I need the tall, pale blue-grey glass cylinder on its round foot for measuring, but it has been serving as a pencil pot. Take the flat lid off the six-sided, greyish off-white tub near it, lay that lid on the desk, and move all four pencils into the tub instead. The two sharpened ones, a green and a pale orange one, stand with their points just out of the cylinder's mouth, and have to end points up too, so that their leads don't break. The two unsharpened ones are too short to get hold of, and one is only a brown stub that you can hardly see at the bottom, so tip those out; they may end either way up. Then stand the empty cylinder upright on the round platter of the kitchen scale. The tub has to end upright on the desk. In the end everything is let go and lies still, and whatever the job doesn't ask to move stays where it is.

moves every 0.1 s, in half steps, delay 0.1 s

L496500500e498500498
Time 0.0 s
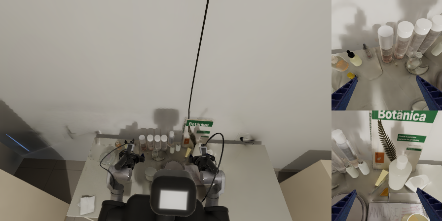C550 R561776383492559580600501509104e566771278 L451780387516561577598501479103e434772281

L486502503502496500500e492500492
L468504506504492502500e481498485
L452510505506490504500e473496477
L438512505506488504500e466494470
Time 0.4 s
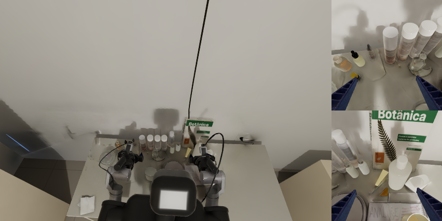C550 R561776383492559580600501509104e566771278 L448780388513559580598502482103e431771279

L424514504508484506500e458490464
L416510503512484507500e452484457
L412508497512486507500e447480451
L408504495512488507500e445474449
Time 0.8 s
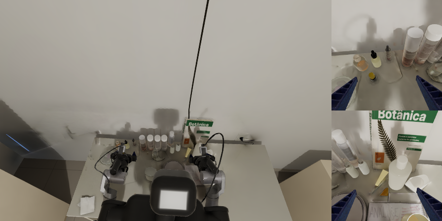C550 R561776383492559580600501509104e566771278 L432781389503552585599507493103e423768272

L407498491515490509500e441466447
L411494487517492509500e441458443
L419490482517494509500e441452443
L427486478517500509500e443444445
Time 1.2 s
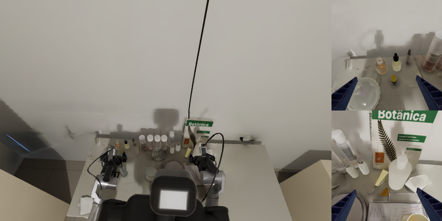C550 R561776383492559580600501509104e566771278 L415779388495541591599513500103e411761261

L439482475515506509500e443438447
L450482473512508507500e445432453
L468480472512514505500e450426457
L482482467510518503500e454422462
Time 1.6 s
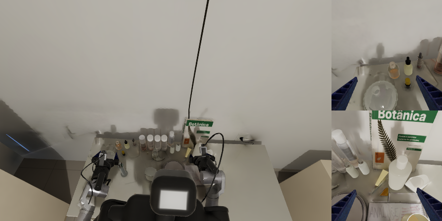C550 R561776383492559580600501509104e566771278 L405774383498530595598518497103e399748251

L492486464508520502500e458420468
L506488462506524500500e463420476
L516492459502526498500e465420484
L524494457498528496500e469424492
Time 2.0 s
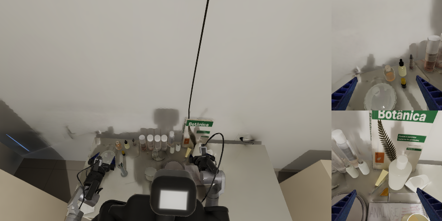C550 R561776383492559580600501509104e566771278 L405770376514523596597518482103e391732245

L532496456496528494500e474428497
L534498454496528492500e478432501
L534500454493526490500e482440505
L532502454491522490500e484446509
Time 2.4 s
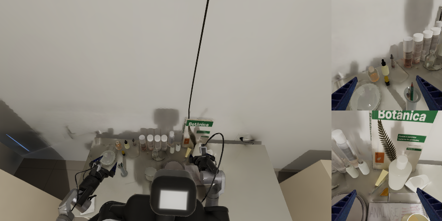C550 R561776383492559580600501509104e566771278 L413768367535524591591512461103e386718245

L532500458491522490500e489454511
L526500463491518490500e491462511
L518500471494514494500e492470508
L515502477496510494500e494480508
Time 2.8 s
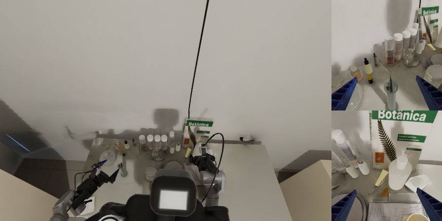C550 R561776383492559580600501509104e566771278 L420768359550526583585503448103e383709247

L507502488498506496500e496488504
L502504494e498494502
hold
hold
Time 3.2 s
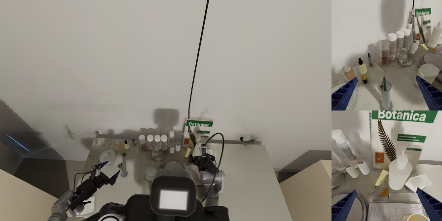C550 R561776383492559580600501509104e566771278 L421768357554525581583500445103e382707248

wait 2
R486498505500496502500e500500506
R447492515502486504500e501498520
R393484528502472506500e504494540
R343478531500458508500e505488560
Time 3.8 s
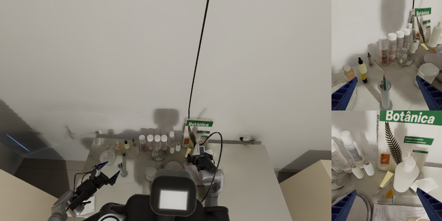C550 R554775385485558580599503516104e566770281 L421768357553526581583500445103e382707248

R307474521500446508500e504482574
R286478500498438504500e503476582
R282486474496434498500e501466590
R293500447491432490500e499456596
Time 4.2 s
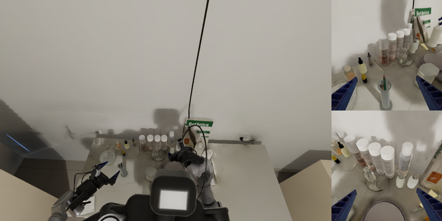C550 R514771387453557567584508553104e566766295 L421768357553526581583500445103e382707248

R320518428489436483500e495448596
R355538416487440475500e493440593
R399558413486448469500e493434585
R444568425488458463500e494432576
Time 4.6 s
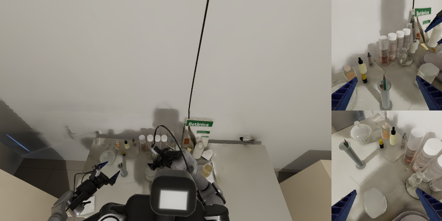C550 R479775371437569535553506584104e566755314 L421768357553526581583500445103e382707248

R481572441488466461500e492430567
R510568461490476461500e491432559
R529560480492486464500e493438546
R536546492494492470500e494448534
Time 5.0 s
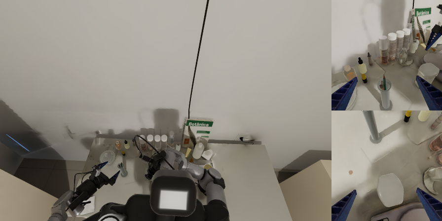C550 R476789359452586515535503594104e564742327 L421768357553526581583500445103e382707248

R534532502497496476500e495460524
R522518505499498486500e497476514
R510508503e498490506
R504502500
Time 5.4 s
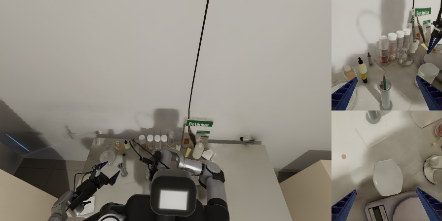C550 R481795359464592512532500595104e563735331 L421768357553526581583500445103e382707248

hold
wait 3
R498520504
R498540506
R492556504
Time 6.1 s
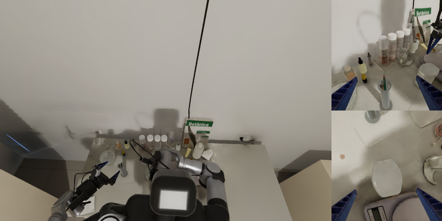C550 R481797359464592512532500595104e563736331 L421768357553526581583500445103e382707248

R486556505
R490536503
R496524502
R494520502
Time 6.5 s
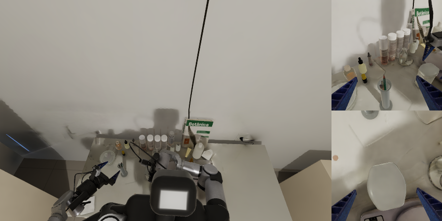C550 R479805360464593512532500595104e561739330 L421768357553526581583500445103e382707248

R496516500498500498460
R500508500498500498460e498494504
R500502500500500500472
R502500504502500500491
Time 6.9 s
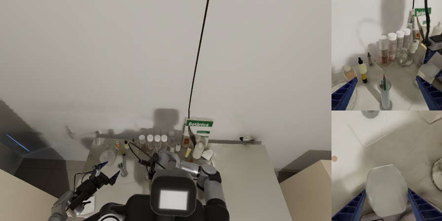C550 R478808360464593511532501595070e560739330 L421768357553526581583500445103e382707248

R502502502500500500493
R500502500500500500493
R500500500500500500493
R500490500
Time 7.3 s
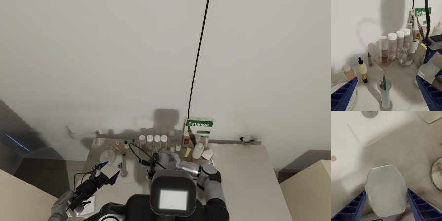C550 R478808360464593512532500595069e560738330 L421768357553526581583500445103e382707248

R500478500
R498460502
R498448502
R498466502
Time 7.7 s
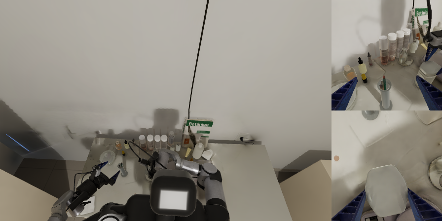C550 R479803360465593511532501595069e560737331 L421768357553526581583500445103e382707248

R498486500
hold
hold
hold
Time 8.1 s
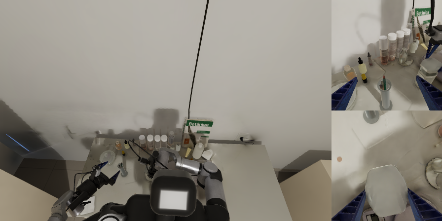C550 R478800360464593512532500595069e561736331 L421768357553526581583500445103e382707248

hold
R499500478500506500490
R498500458500510500490
R496504434500510500490
R498504428500514500490
R498504434500512500490
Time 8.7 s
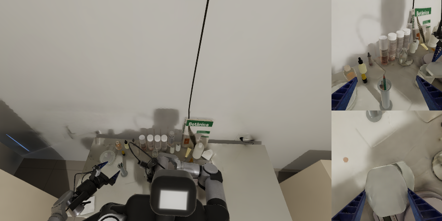C550 R478800352466593515540500592069e561738330 L421768357553526581583500445103e382707248

R496512434500510500490
R496520430500512500490
R496520436498510500490
R498540460e502512492
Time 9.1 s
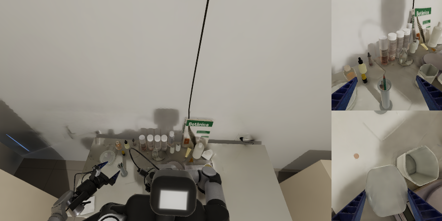C550 R478802339468593519549500587069e561743327 L421768357553526581583500445103e382707248

R499562480e505514490
R505562490500502498490
R504564492
R500566494
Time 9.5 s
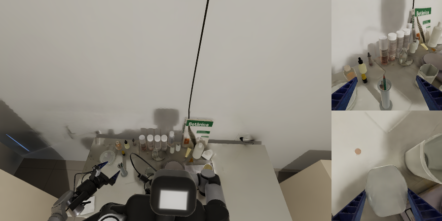C550 R478813335468593519551500586069e561746324 L421768357553526581583500445103e382707248

R502564496
R502538498
R502530498
R500532500
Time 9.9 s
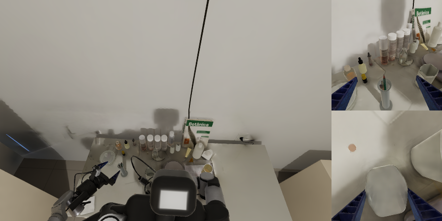C550 R478822335468593519551500586069e561750321 L421768357553526581583500445103e382707248

R500534498
R500526498e498500500
R500522498e498496504
R502516500
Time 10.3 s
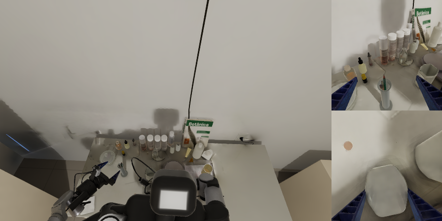C550 R477828334468593519551500586069e561751320 L421768357553526581583500445103e382707248

R502514502
R500514500
R500514498
R500514498
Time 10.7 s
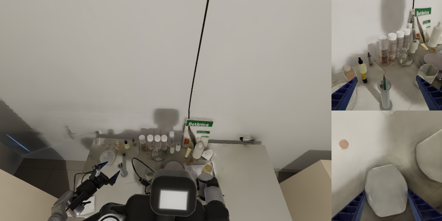C550 R478831335468593519551500586069e561751320 L421768357553526581583500445103e382707248

R498510500
R500506498500500500504
R498504498500500500490
R500502498500500500493
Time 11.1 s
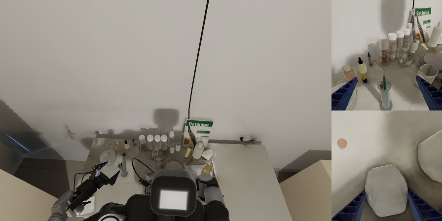C550 R478832335468593519551500586069e560751320 L421768357553526581583500445103e382707248

R500502498500500500493
R500502498500500500493
R500502498500500500516 L505514510500500500460
R500500500500500500516 L507528518500500500460
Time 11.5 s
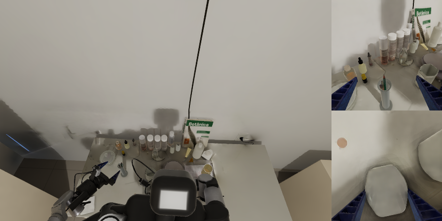C550 R478832335468593519551500586071e560751320 L421769357553526581583500445097e382708248

R500500500500500500511 L512544529500500500460
L516556535500500502460
L511536525500500500468
R504476500502498506500 L511536525500500500484
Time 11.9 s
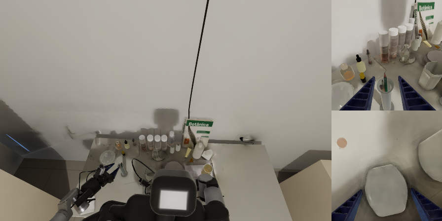C550 R478832335468593519551500586084e561751320 L424778362553526580583500445036e381716254

R508454500505496512500 L514550533
R506462502504498508500 L511538525
R506456500507496510500 L509522520
R512438501509496514500 L511520519
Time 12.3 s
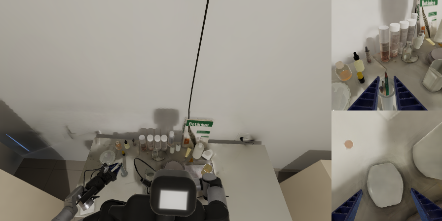C550 R479826334463590521549500587084e567750320 L426785367553526580583500445026e382723258

R516426503509496518500 L513524521
R508454500505496512500 L509514514
R520460503505496512500 L505506510
R534450506507496516500 L505504510
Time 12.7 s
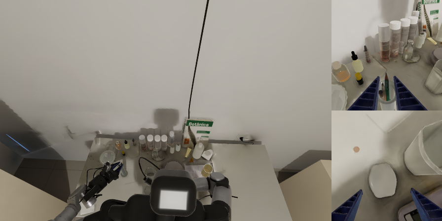C550 R482815335454585524547501588084e577746320 L428789370553526580583500445026e382727261

R543442510511496517500 L507504510
R548452507509496518500 L504502506500500500474
R559464511507496518500 L502502502500500498474
R565470514509498516500 L500502500500500500487
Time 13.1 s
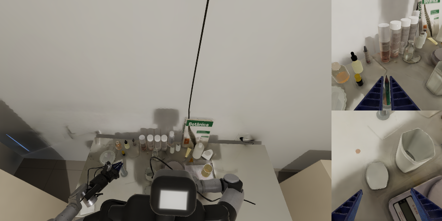C550 R492805337443577527544501590084e593740315 L428789371553526580583500445009e383728262

R567476512509498516500 L500502500500500500495
R567482512507498514500 L502500500500500500495
R571486516507498514500 L502500500500500500495
R543490510504500508500
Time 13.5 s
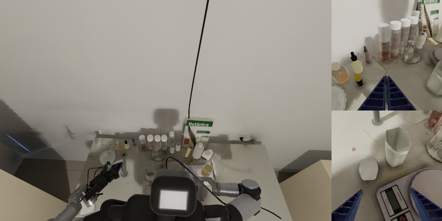C550 R505800339434569530542501591084e610729305 L428789371554526580583500444005e383728262

R547496511502500506500
R557488513505498512500
R579492522507500512500
R547498509504500508500
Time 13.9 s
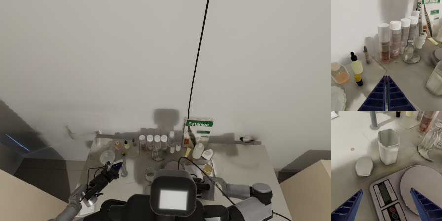C550 R515798342428562532541501591084e617719298 L429789371554526580583500444005e383728262

R547498513504500506500 L500486500
R557488513505498512500 L500472500
R579492524507500510500 L500462502
R549498513504500506500 L500476502
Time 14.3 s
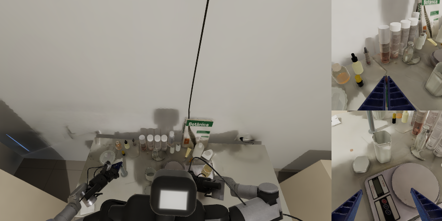C550 R526795344423555533540502592084e621709295 L428786371553527580583500445005e382726262

R549498511504500506500 L500464500
R559488515507498512500 L500446500
R579492522509500512500 L502434500
R547496513504500506500 L502460500
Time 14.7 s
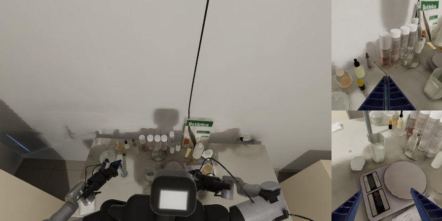C550 R537793346418547534539501592084e621703294 L428778371553527580583500445005e380720261

R549496511504500506500 L502460500
R559488515507498512500e505508484 L500446500
R579494520507500512500e505514484 L502432500
R549496515504502506500 L502460500
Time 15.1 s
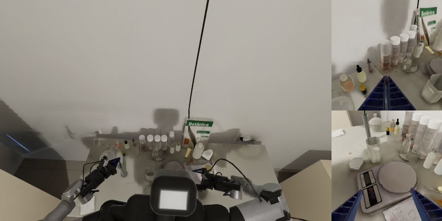C550 R548791348415539534538501593084e622703293 L428769371553526581583500445005e379713259

R518502507 L504456500
L502444500
L504438500
L502466498
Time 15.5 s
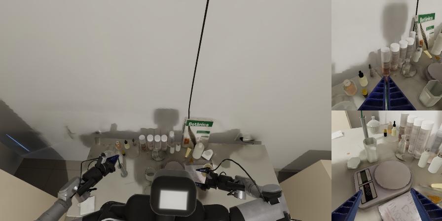C550 R552791350414537535538501592084e622704292 L428759371553526581583500445005e379705258

L504472498
L504470500
L504468502
L502474500
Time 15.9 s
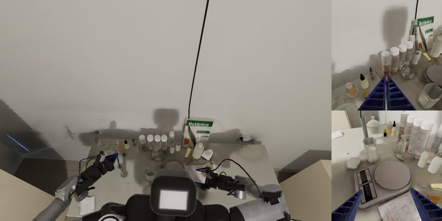C550 R552791350414537536539500592084e622704292 L428753371553526581583500445005e379700257

L504478500
L506482500
L506484500
L504486500
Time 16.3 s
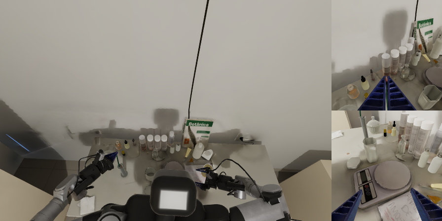C550 R552791350414537536539500592084e622704292 L428749371553526581583501445005e380697257

L504486500
L504486500
L506488500
L506494500
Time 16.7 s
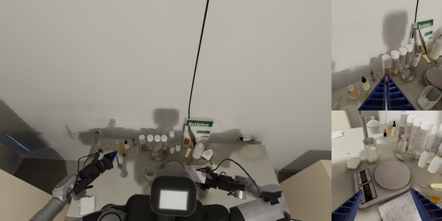C550 R552791350414538536539500592084e622704292 L428747371553527581584501445005e380696256

L504496500
L504498500
L504498500
L504498500
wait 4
L524498497
L548500491
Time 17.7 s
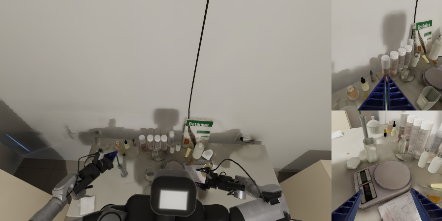C550 R552791350414537536539500592084e622704292 L429747371553526580583500445005e380696256

L567502488502504496495
L572506490502506494495
L570508492502508494495
L570510492502510492495
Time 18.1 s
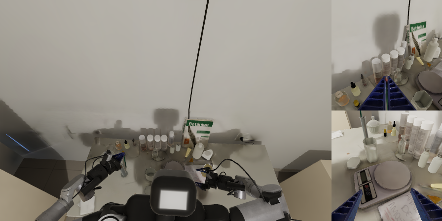C550 R552791350414538536539500592084e622704292 L441748369556525579582499442005e379702257

L572512492502512492495
L568512492502512492495
L568512494504512492495
L572514494504514492495
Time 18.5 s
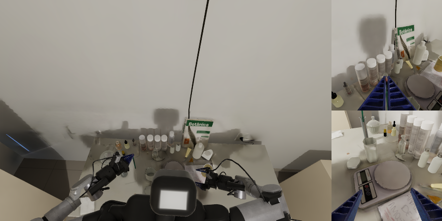C550 R552791350414538536539500592084e622704292 L455750368564520574576496436005e378710262

L570514494502514492495
L564522496502512492495
L564530496502510492495
L558530497502510494495
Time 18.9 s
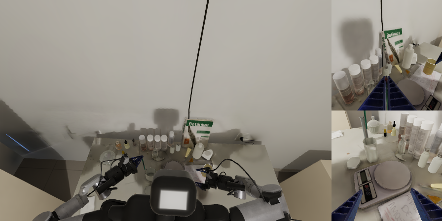C550 R552791350414537536539500592084e622704292 L470754367571515568570493429005e379721268

L534546498502506496495
L514566501
L506572502498502498495
L504570502
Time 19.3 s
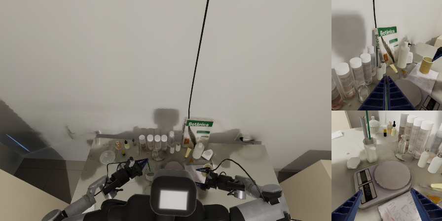C550 R552791350414537536539500592084e622704292 L476764366575512565566492426005e383731272

L498572502
L498568502
L498544502
L498534500
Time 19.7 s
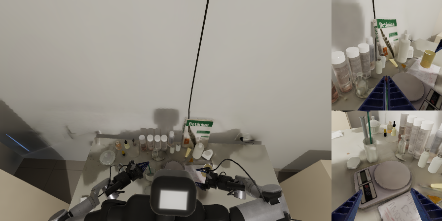C550 R552791350414537536539500592084e622704292 L476776366575512565566492425005e386738272

L500534500
L500536500
L500528502
L500524502
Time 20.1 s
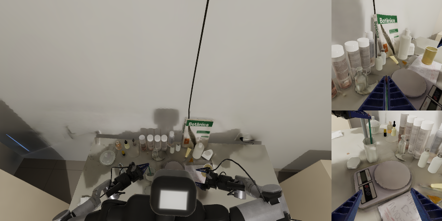C550 R552791350414537536539500592084e622704292 L476783367575512565566492425005e388741272

L500518500
L500516500
L500514500
L500514500
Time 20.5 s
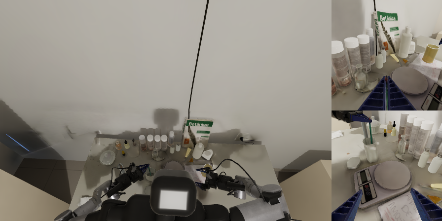C550 R552791350414537536539500592084e622704292 L476786367575512565566492425005e389743273

L502514500
L502512500
L502508498
L502504498
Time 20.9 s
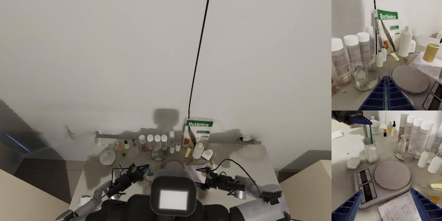C550 R552791350414537536539500592084e622704292 L476788367575513565566492425005e390744273

hold
hold
L500502500500500500521
L500502500500500500521
L500502500500500500516
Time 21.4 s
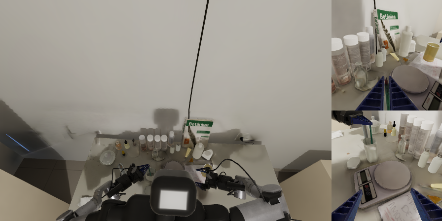C550 R552791350414537536539500592084e622704292 L476788367575512565566492425017e390744273

hold
hold
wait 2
L485486487
L473472475
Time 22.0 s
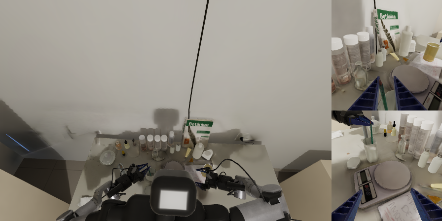C550 R552791350414537536539500592084e622704292 L475788366575512565566492425026e390744272

L451472475500496502540
L437478477500496502540
L437484479500496502535
L435492488500494504515
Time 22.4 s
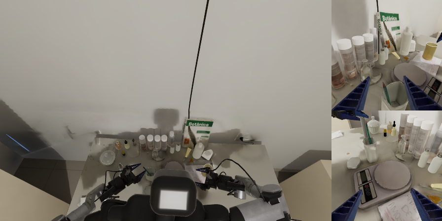C550 R552791350414537536539500592084e622704292 L465783361574513566567493426064e386736266

L429498492500492504506
L430502496500492504500
L428506496500492504500
L426504494500492506500
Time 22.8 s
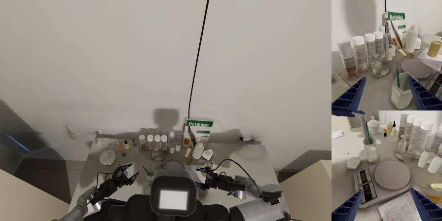C550 R552791350414537536539500592084e622704292 L452783359571514569571494429075e384730261

L426506496500492506500
L428504496500494504500
L426504496500492504500
L432504496500492504500
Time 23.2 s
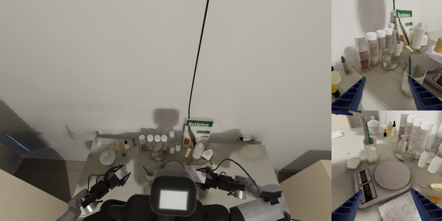C550 R552791350414537536539500592084e622704292 L438784358567516573574497433075e383726259

L456504496
L464502500500496502500
L464500500
L464500498500496504500
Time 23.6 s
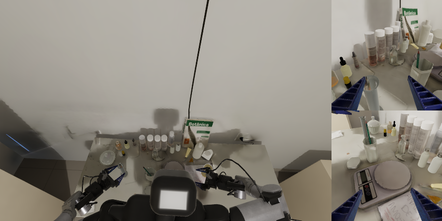C550 R552791350414537536539500592084e622704292 L429784358564516575576498435075e382724257

L470500500
L478500499
L480500501
L482500501500498500500
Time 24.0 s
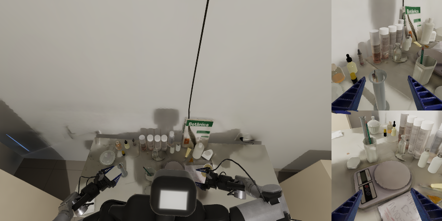C550 R552791350414537536539500592084e622704292 L424785357563517576577499436075e382723257

L484498501
L486498501500498502500
L486498501
L488498501
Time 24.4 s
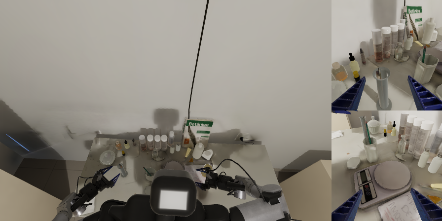C550 R552791350414537536539500592084e622704292 L422785357562518576578500437075e382722257

L492498502
L494500502
L496498502
hold
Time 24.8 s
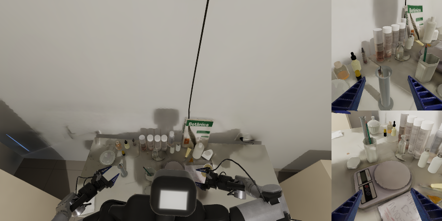C550 R552791350414537536539500592084e622704292 L420785357562518576578500437075e382722257

hold
hold
L505504516500498500460
L512510529500498500460
L523518545500500498465
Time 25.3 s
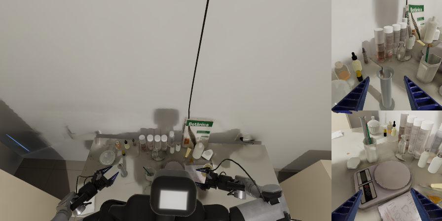C550 R552791350414537536539500592084e622704292 L421785359561518577578500438051e382723259

L525526555500500500485
L525526551502500500494
L522524539
L515518523
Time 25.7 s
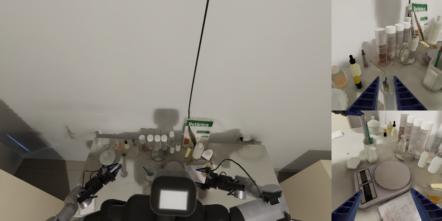C550 R552791350414537536539500592084e622704292 L425790369561517577578500438026e383730265

L511510513
L506506504498500500474
L502504500498500500474
L502502498500500500488
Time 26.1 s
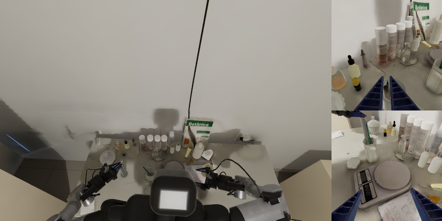C550 R552791350414537536539500592084e622704292 L427791371561517577578500438007e384733267

hold
hold
hold
L502482498
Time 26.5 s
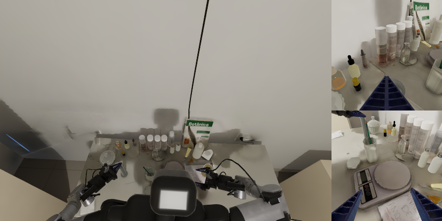C550 R552791350414537536539500592084e622704292 L427791371561517577578500438002e383732267

L500460498
L500428502
L500412500
L502404500
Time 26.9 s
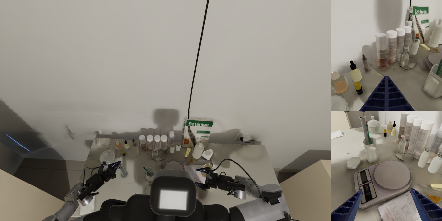C550 R552791350414537536539500592084e622704292 L427782371561518577579500438002e381725265

L502406500
L504406498
L504406498
L502408498
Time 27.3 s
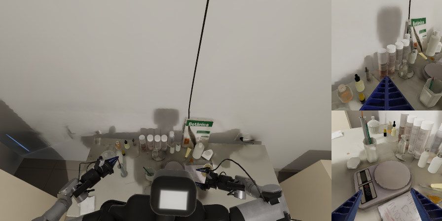C550 R552791350414537536539500592084e622704292 L427762371561517577579500438002e379711262

L502408498
L502446500
L502482500
hold
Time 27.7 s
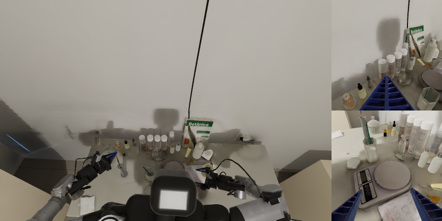C550 R552791350414537536539500592084e622704292 L427749371561517577578500438002e379701259

hold
hold
hold
hold
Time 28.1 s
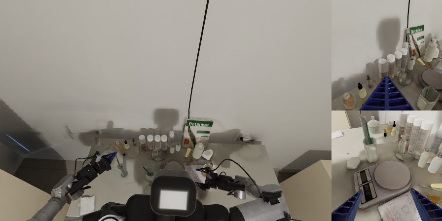C550 R552791350414537536539500592084e622704292 L427749371561517577578500438002e379701259

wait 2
L526500503500502502499
L550498503
L572494502502504504499
L574494502
L576494502502504504499
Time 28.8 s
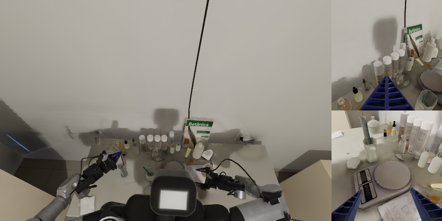C550 R552791350414537536539500592084e622704292 L437748372561519577578503437002e378702260

L548496499
L548494501
L560498505502502504499
L578492502502504504499
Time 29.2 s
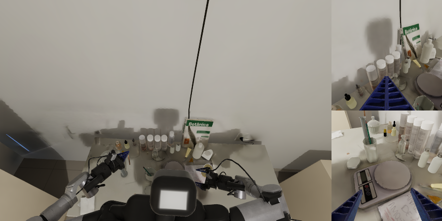C550 R552791350414537536539500592084e622704292 L448748372562520576577505436002e378707263

L548494499
L550494499502504502499
L560498505
L578492502504504502499
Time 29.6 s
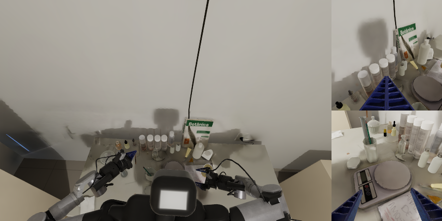C550 R552791350414537536539500592084e622704292 L459747373562521575576507435002e378713268

L550494499
L548504493502502502499
L558516493
L575516486502502502499
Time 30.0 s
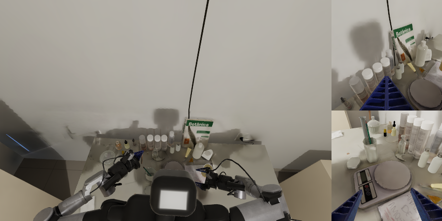C550 R552791350414537536539500592084e622704292 L470748373562522575575510435002e380724273

L567530480502500502499
L557540473500498500499
L550548471498496498499
L533530482
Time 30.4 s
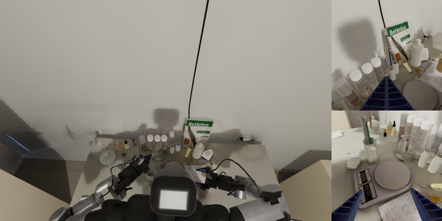C550 R552791350414537536539500592084e622704292 L482755369561522576576512436002e387740275

L519540489500498498499
L512560495502494500499
L514580491498494500499
L510548493
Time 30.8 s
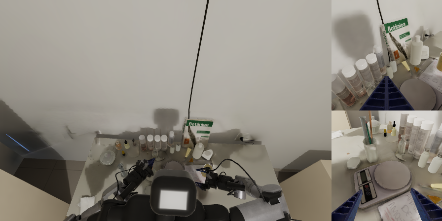C550 R552791350414537536539500592084e622704292 L487764367559520578578512439002e395750269

L502550498498496500499
L502562500500494500499
L502578498496494500499
L502552498
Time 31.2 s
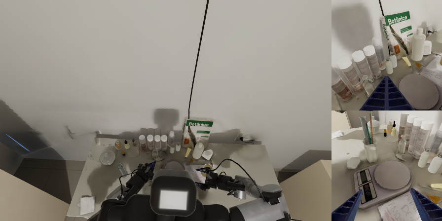C550 R552791350414537536539500592084e622704292 L487775367556520580580512441002e402755263

L500542500500498502499
L502538500
L502542498498498500499
L502532498
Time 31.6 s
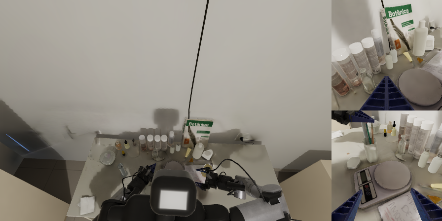C550 R552791350414537536539500592084e622704292 L487783367555521581581512442002e406758259

L502526498500498500499
L502522500
L502518500
L500516500
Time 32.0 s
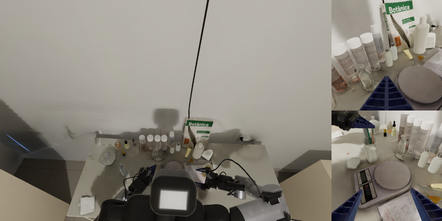C550 R552791350414537536539500592084e622704292 L488788367554521582582511443002e410760257

L500514500500498502499
L500516500
L502514500
L500510500
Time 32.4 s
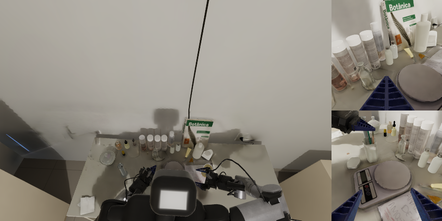C550 R552791350414537536539500592084e622704292 L488790367553521582582512444002e411761257

hold
hold
hold
L500502500500500500523
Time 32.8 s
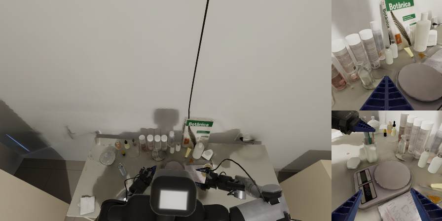C550 R552791350414537536539500592084e622704292 L488791367553521582582512444002e412761256

L500500500500500500523
L500500500500500500516
hold
hold
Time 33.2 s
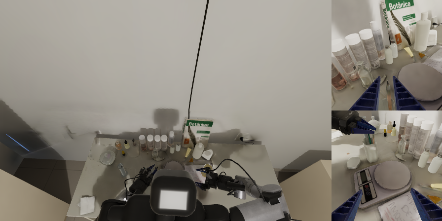C550 R552791350414537536539500592084e622704292 L488791367553521582582512444024e411760256

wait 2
L491484484
L480468471
L463452454
L449444443
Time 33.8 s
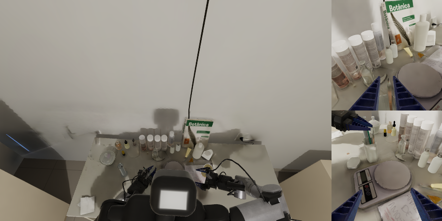C550 R552791350414537536539500592084e622704292 L485787362553521582582512444024e409757252

L439464453
L436486467
L437498475
L437502479
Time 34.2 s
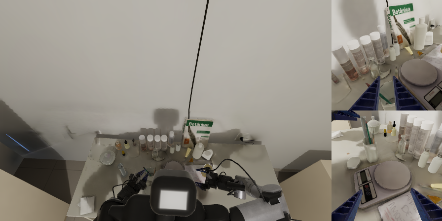C550 R552791350414537536539500592084e622704292 L472781354553521582582512444024e401745243

L431506482
L431514482
L433518486498502498540
L431520488498504496540
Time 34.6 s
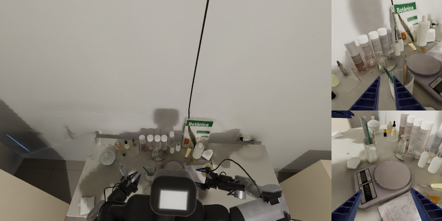C550 R552791350414537536539500592084e622704292 L459782350554520582582511443031e398736238

L431522490498504498540
L431524492496506496522
L430526494496508496510
L432526496498508496500
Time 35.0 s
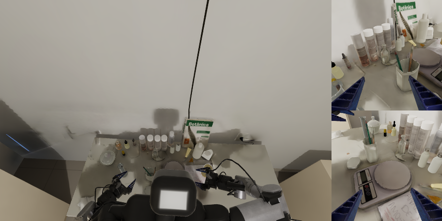C550 R552791350414537536539500592084e622704292 L446786348558520579579508440079e393731240

L434524496498508496500
L432526496498508496500
L434524498498506496500
L434528504496506494500
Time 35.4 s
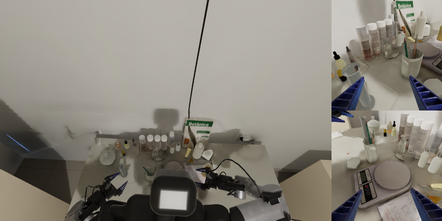C550 R552791350414537536539500592084e622704292 L433791347563518575576505435079e389730246

L438530507496506494500
L440530509498506496500
L464520506
L479518515
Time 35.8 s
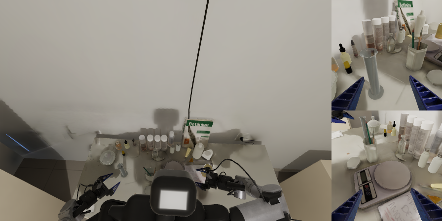C550 R552791350414537536539500592084e622704292 L421796348567517572573501432079e387733254

L487516521
L485516525
L489514519
L493512514
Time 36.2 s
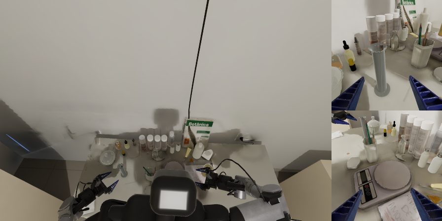C550 R552791350414537536539500592084e622704292 L418799352567517572573501432079e387736259

L495510510
L497508510
L497508510
L496508508
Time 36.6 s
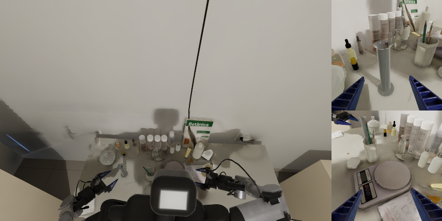C550 R552791350414537536539500592084e622704292 L416801354567518572573501432079e388738262

L496508508
L498506506
L500502504
hold
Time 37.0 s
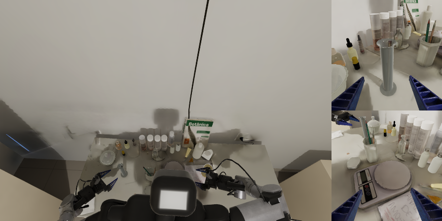C550 R552791350414537536539500592084e622704292 L415802356567518572573501432079e388740264

hold
hold
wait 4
L511502509500502500476
L519504519500502500476
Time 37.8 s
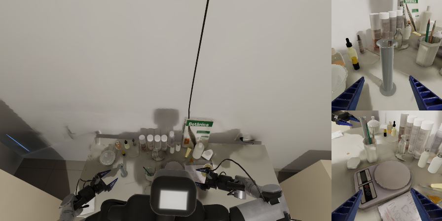C550 R552791350414537536539500592084e622704292 L416802356568518572573500431074e388740264

L532504532500500500486
L542504540
L547502545
L542504544
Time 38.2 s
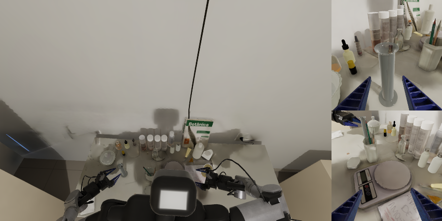C550 R552791350414537536539500592084e622704292 L422803363568518571573500431056e389742267

L528502527
L517500513
L513500511
L511498509500500498465
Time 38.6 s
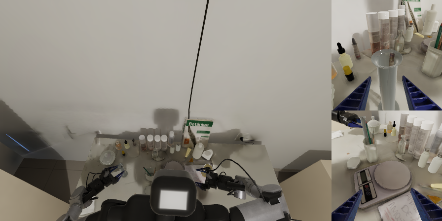C550 R552791350414537536539500592084e622704292 L426804368568518571573500431056e390744270

L506498504500500500465
L502500500500500500479
L502500498500500500490
L500500498500500500490
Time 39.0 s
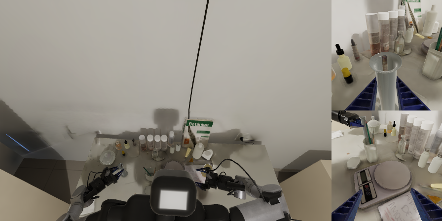C550 R552791350414537536539500592084e622704292 L428804369568518571572500431032e390744270

L500500500500500500490
L500486500
L500474500
L498454502
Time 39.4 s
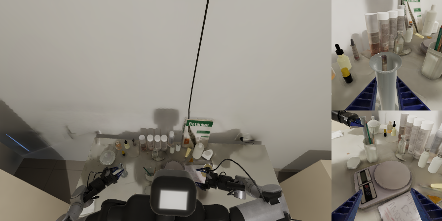C550 R552791350414537536539500592084e622704292 L428803368568518571572500431032e389743270

L498444502
L500462502
L502486500
hold
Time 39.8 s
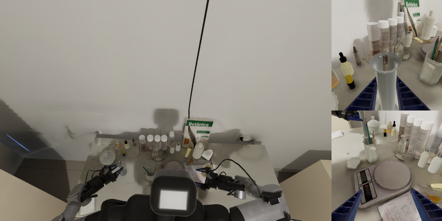C550 R552791350414537536539500592084e622704292 L427795368568518571572500431032e386738267

hold
L500496502
L500496502
hold
hold
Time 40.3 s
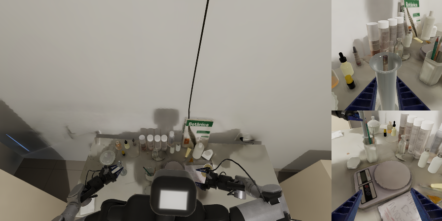C550 R552791350414537536539500592084e622704292 L428795368568518571572500431032e386738267

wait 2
L519500489494500494490
L537502476487500487490
L556502463483502483490
L562504459481504481490
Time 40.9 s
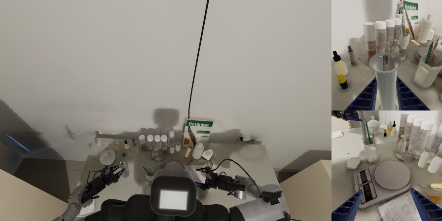C550 R552791350414537536539500592084e622704292 L432795365569518571573492432032e386737265

L558502461483504483490
L556504463483502483490
L562504459481502481490
L558502461481502481490
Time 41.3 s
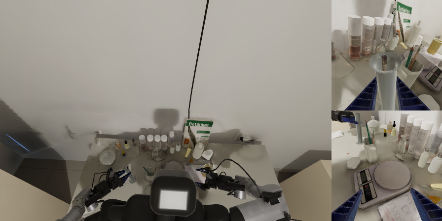C550 R552791350414537536539500592084e622704292 L444795358572518567569474433032e386736262

L558502463481502481490
L562502461481502481490
L558502461483504481490
L558502461483504481490
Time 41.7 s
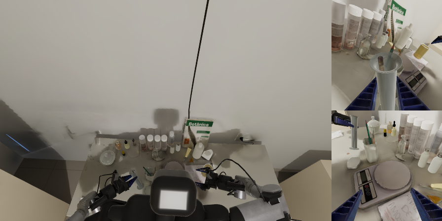C550 R552791350414538536539500592084e622704292 L455796350575517564564456437032e387736260

L562502461481502481490
L560500463483502481490
L558500461481502481490
L562502461479502481490
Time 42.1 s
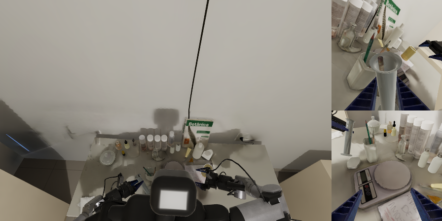C550 R552791350414538536539500592084e622704292 L467796343578515561556440443032e388738259

L556500465483502481490
L555502475481502479490
L559502481475502475490
L552504497472502473490
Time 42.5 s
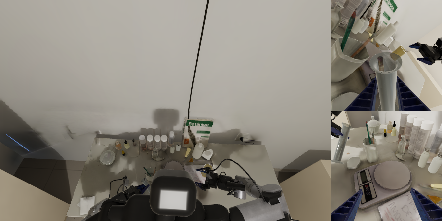C550 R552791350414538536539500592084e622704292 L478796337580512559546425453032e390741259

L541504512474502471490
L530506526474500473490
L526508529473500475490
L526508531475502475490
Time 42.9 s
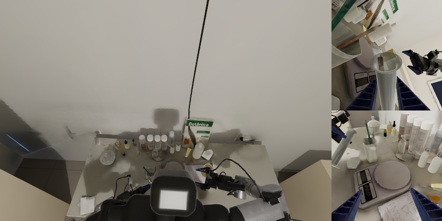C550 R552791350414538536539500592084e622704292 L485797340582508557529409470032e393747265

L526508531474502473490
L526508533472500473490
L526510533473500475490
L517506525475502475490
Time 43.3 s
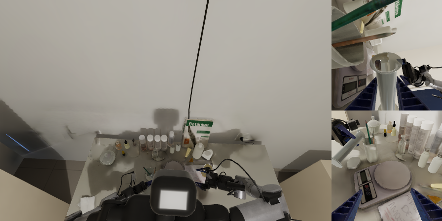C550 R552791350414538536539500592084e622704292 L490798347583503556510401490032e396751274

L511502519475502475490
L503502514475502475490
L498498508474500473490
L494500506473500475490
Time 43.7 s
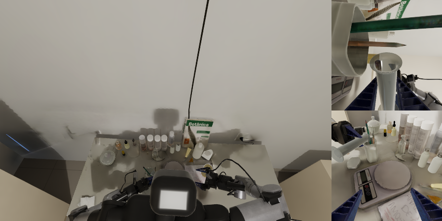C550 R552791350414538536539500592084e622704292 L491798351583497555491401509032e399754280

L496498506473502475490
L496496508473502475490
L496496506473500475490
L496494504474500473490
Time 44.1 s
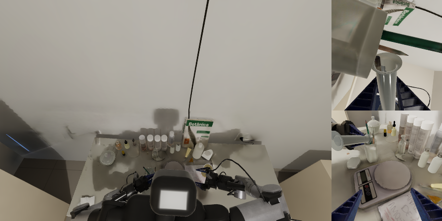C550 R552791350414538536539500592084e622704292 L490797353582494556473408529032e400755283

L494494506474502473490
L494496508473502475490
L494494506473500475490
L494494504477500477490
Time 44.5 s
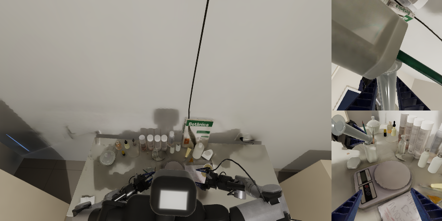C550 R552791350414538536539500592084e622704292 L488795355581489558456423547032e401755284

L494494504479500479490
L496496506479500479490
L496496506479502479490
L500484502481502483490
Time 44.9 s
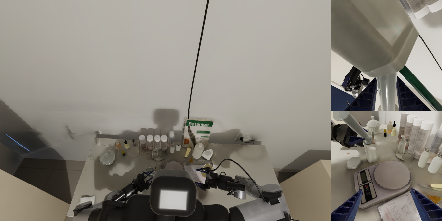C550 R552791350414538536539500592084e622704292 L487794356578486560445440558032e401756285

L504470498485500485490
L511452487491500488490
L515442483496500494490
L515436481
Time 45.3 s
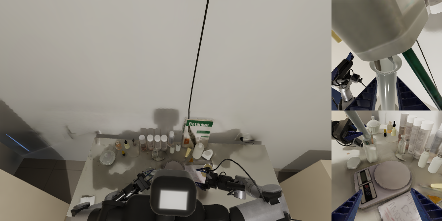C550 R552791350414538536539500592084e622704292 L488787356577485562440451563032e399753283

L517434481498502496490
L509460489
L504484496
L500502498
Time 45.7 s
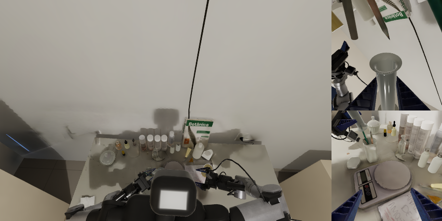C550 R552791350414538536539500592084e622704292 L490777353577484561439453564032e394750280

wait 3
L500500500513498511490
L500500500525494521490
L500498500548490537490
L502498500567488552490
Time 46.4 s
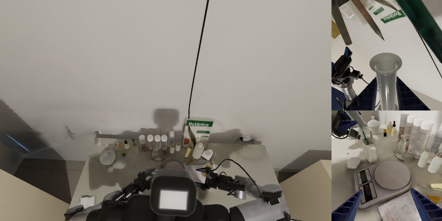C550 R552791350414538536539500592084e622704292 L490778353577485561445437554032e394750278

L500498502575484560490
L498498502582482564490
L498498500584482565490
L498498502582482566490
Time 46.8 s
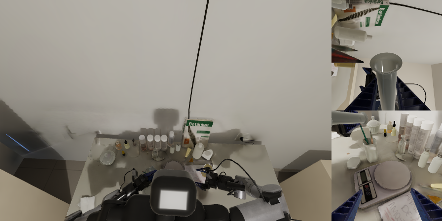C550 R552791350414538536539500592084e622704292 L490778353578485561481402500032e396751272

L498498502582482566490
L498496502582484566490
L498496502577484560490
L498496502573484556490
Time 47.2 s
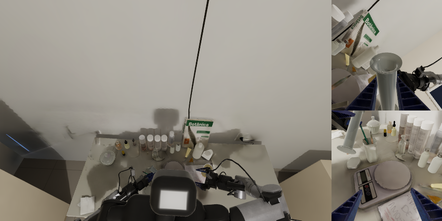C550 R552791350414538536539500592084e622704292 L490778353578485561530424443032e399754265

L515502511542488540490
L529502520513492523490
L550500527507492524490
L564502531510490530490
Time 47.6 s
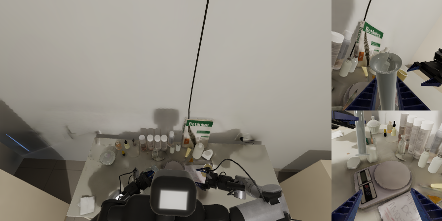C550 R552791350414538536539500592084e622704292 L494780356576491564554453430032e404757262

L549496519507492518490
L547496521505492518490
L556506529508490528490
L549494519507494518490
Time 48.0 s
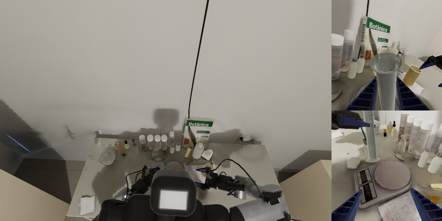C550 R552791350414538536539500592084e622704292 L504781362572502570567467433032e409761264

L547498519505494520490
L556506529508490530490
L549494519507494518490
L549502519507494518490
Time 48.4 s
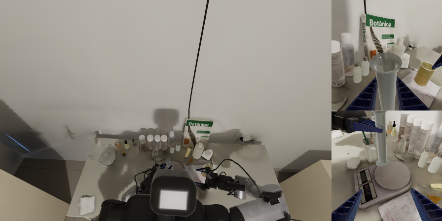C550 R552791350414538536539500592084e622704292 L513782367566510574575483436032e418767270

L552512527507492526490
L549506521505494520490
L527520511503496510490
L514532503502498504490
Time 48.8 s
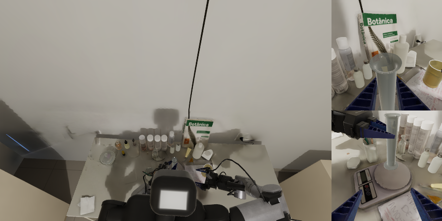C550 R552791350414538536539500592084e622704292 L522783371560516578580496439032e428770274

L506538502500500504490
L502530504e508502502
L502522504500498504490
L506516504
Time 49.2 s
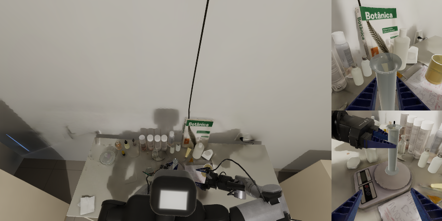C550 R552791350414538536539500592084e622704292 L523790372559517579580499440032e431771273

L506514502
L502516502
L502514502
L502512502e500500506
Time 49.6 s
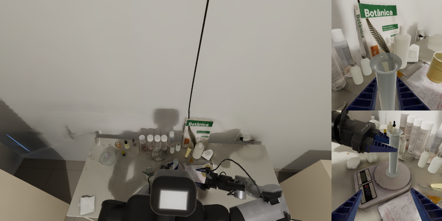C550 R552791350414538536539500592084e622704292 L524792372559517579580500440032e433772272

L502512502500500502490e498500508
L504506498
L504502498
hold
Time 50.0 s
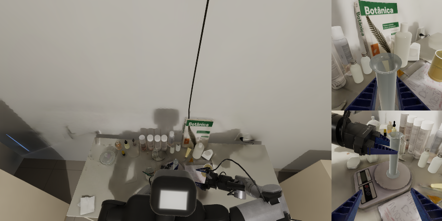C550 R552791350414538536539500592084e622704292 L524794373559518579580500441032e433772273

hold
hold
L502500500500500500534
L502500500500500500534
L502500500500500500524
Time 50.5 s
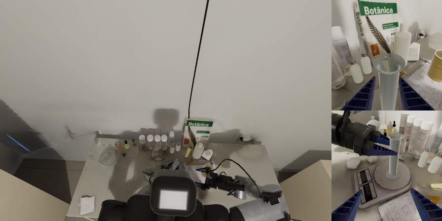C550 R552791350414538536539500592084e622704292 L524794373559518579580500440050e433772273

L500500500500500500505
hold
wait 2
L487494481
L472486463
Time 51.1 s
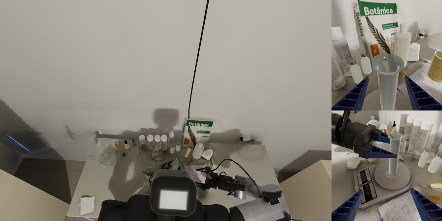C550 R552791350414538536539500592084e622704292 L524794372559517579580500440064e432771272

L463460448
L459434444
L471408454
L480398467
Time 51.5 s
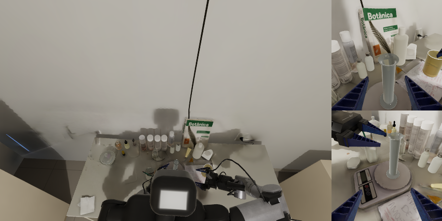C550 R552791350414538536539500592084e622704292 L516785363558518579581500441064e424769266

L493432482
L500474494
hold
hold
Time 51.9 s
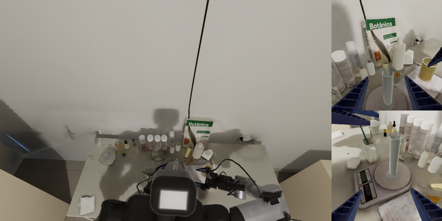C550 R552791350414538536539500592084e622704292 L514774360559517579580500441064e419767267

hold
hold
hold
hold
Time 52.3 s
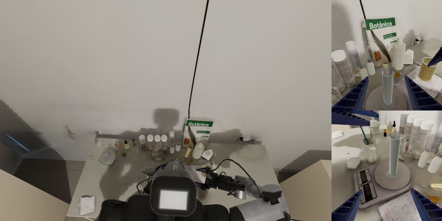C550 R552791350414538536539500592084e622704292 L514774360559518579580500440064e419767267

hold
hold
hold
hold
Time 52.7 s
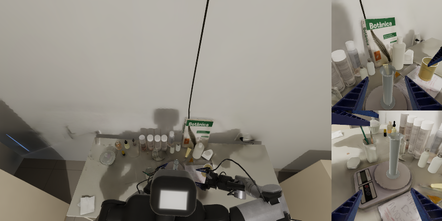C550 R552791350414538536539500592084e622704292 L514774360559518579580500440064e419767267

hold
hold
hold
hold
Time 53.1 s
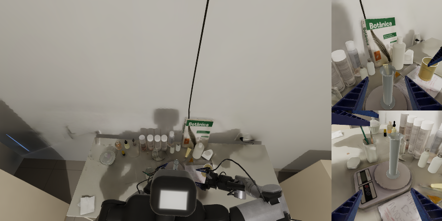C550 R552791350414538536539500592084e622704292 L514774360559518579580500440064e419767267

done
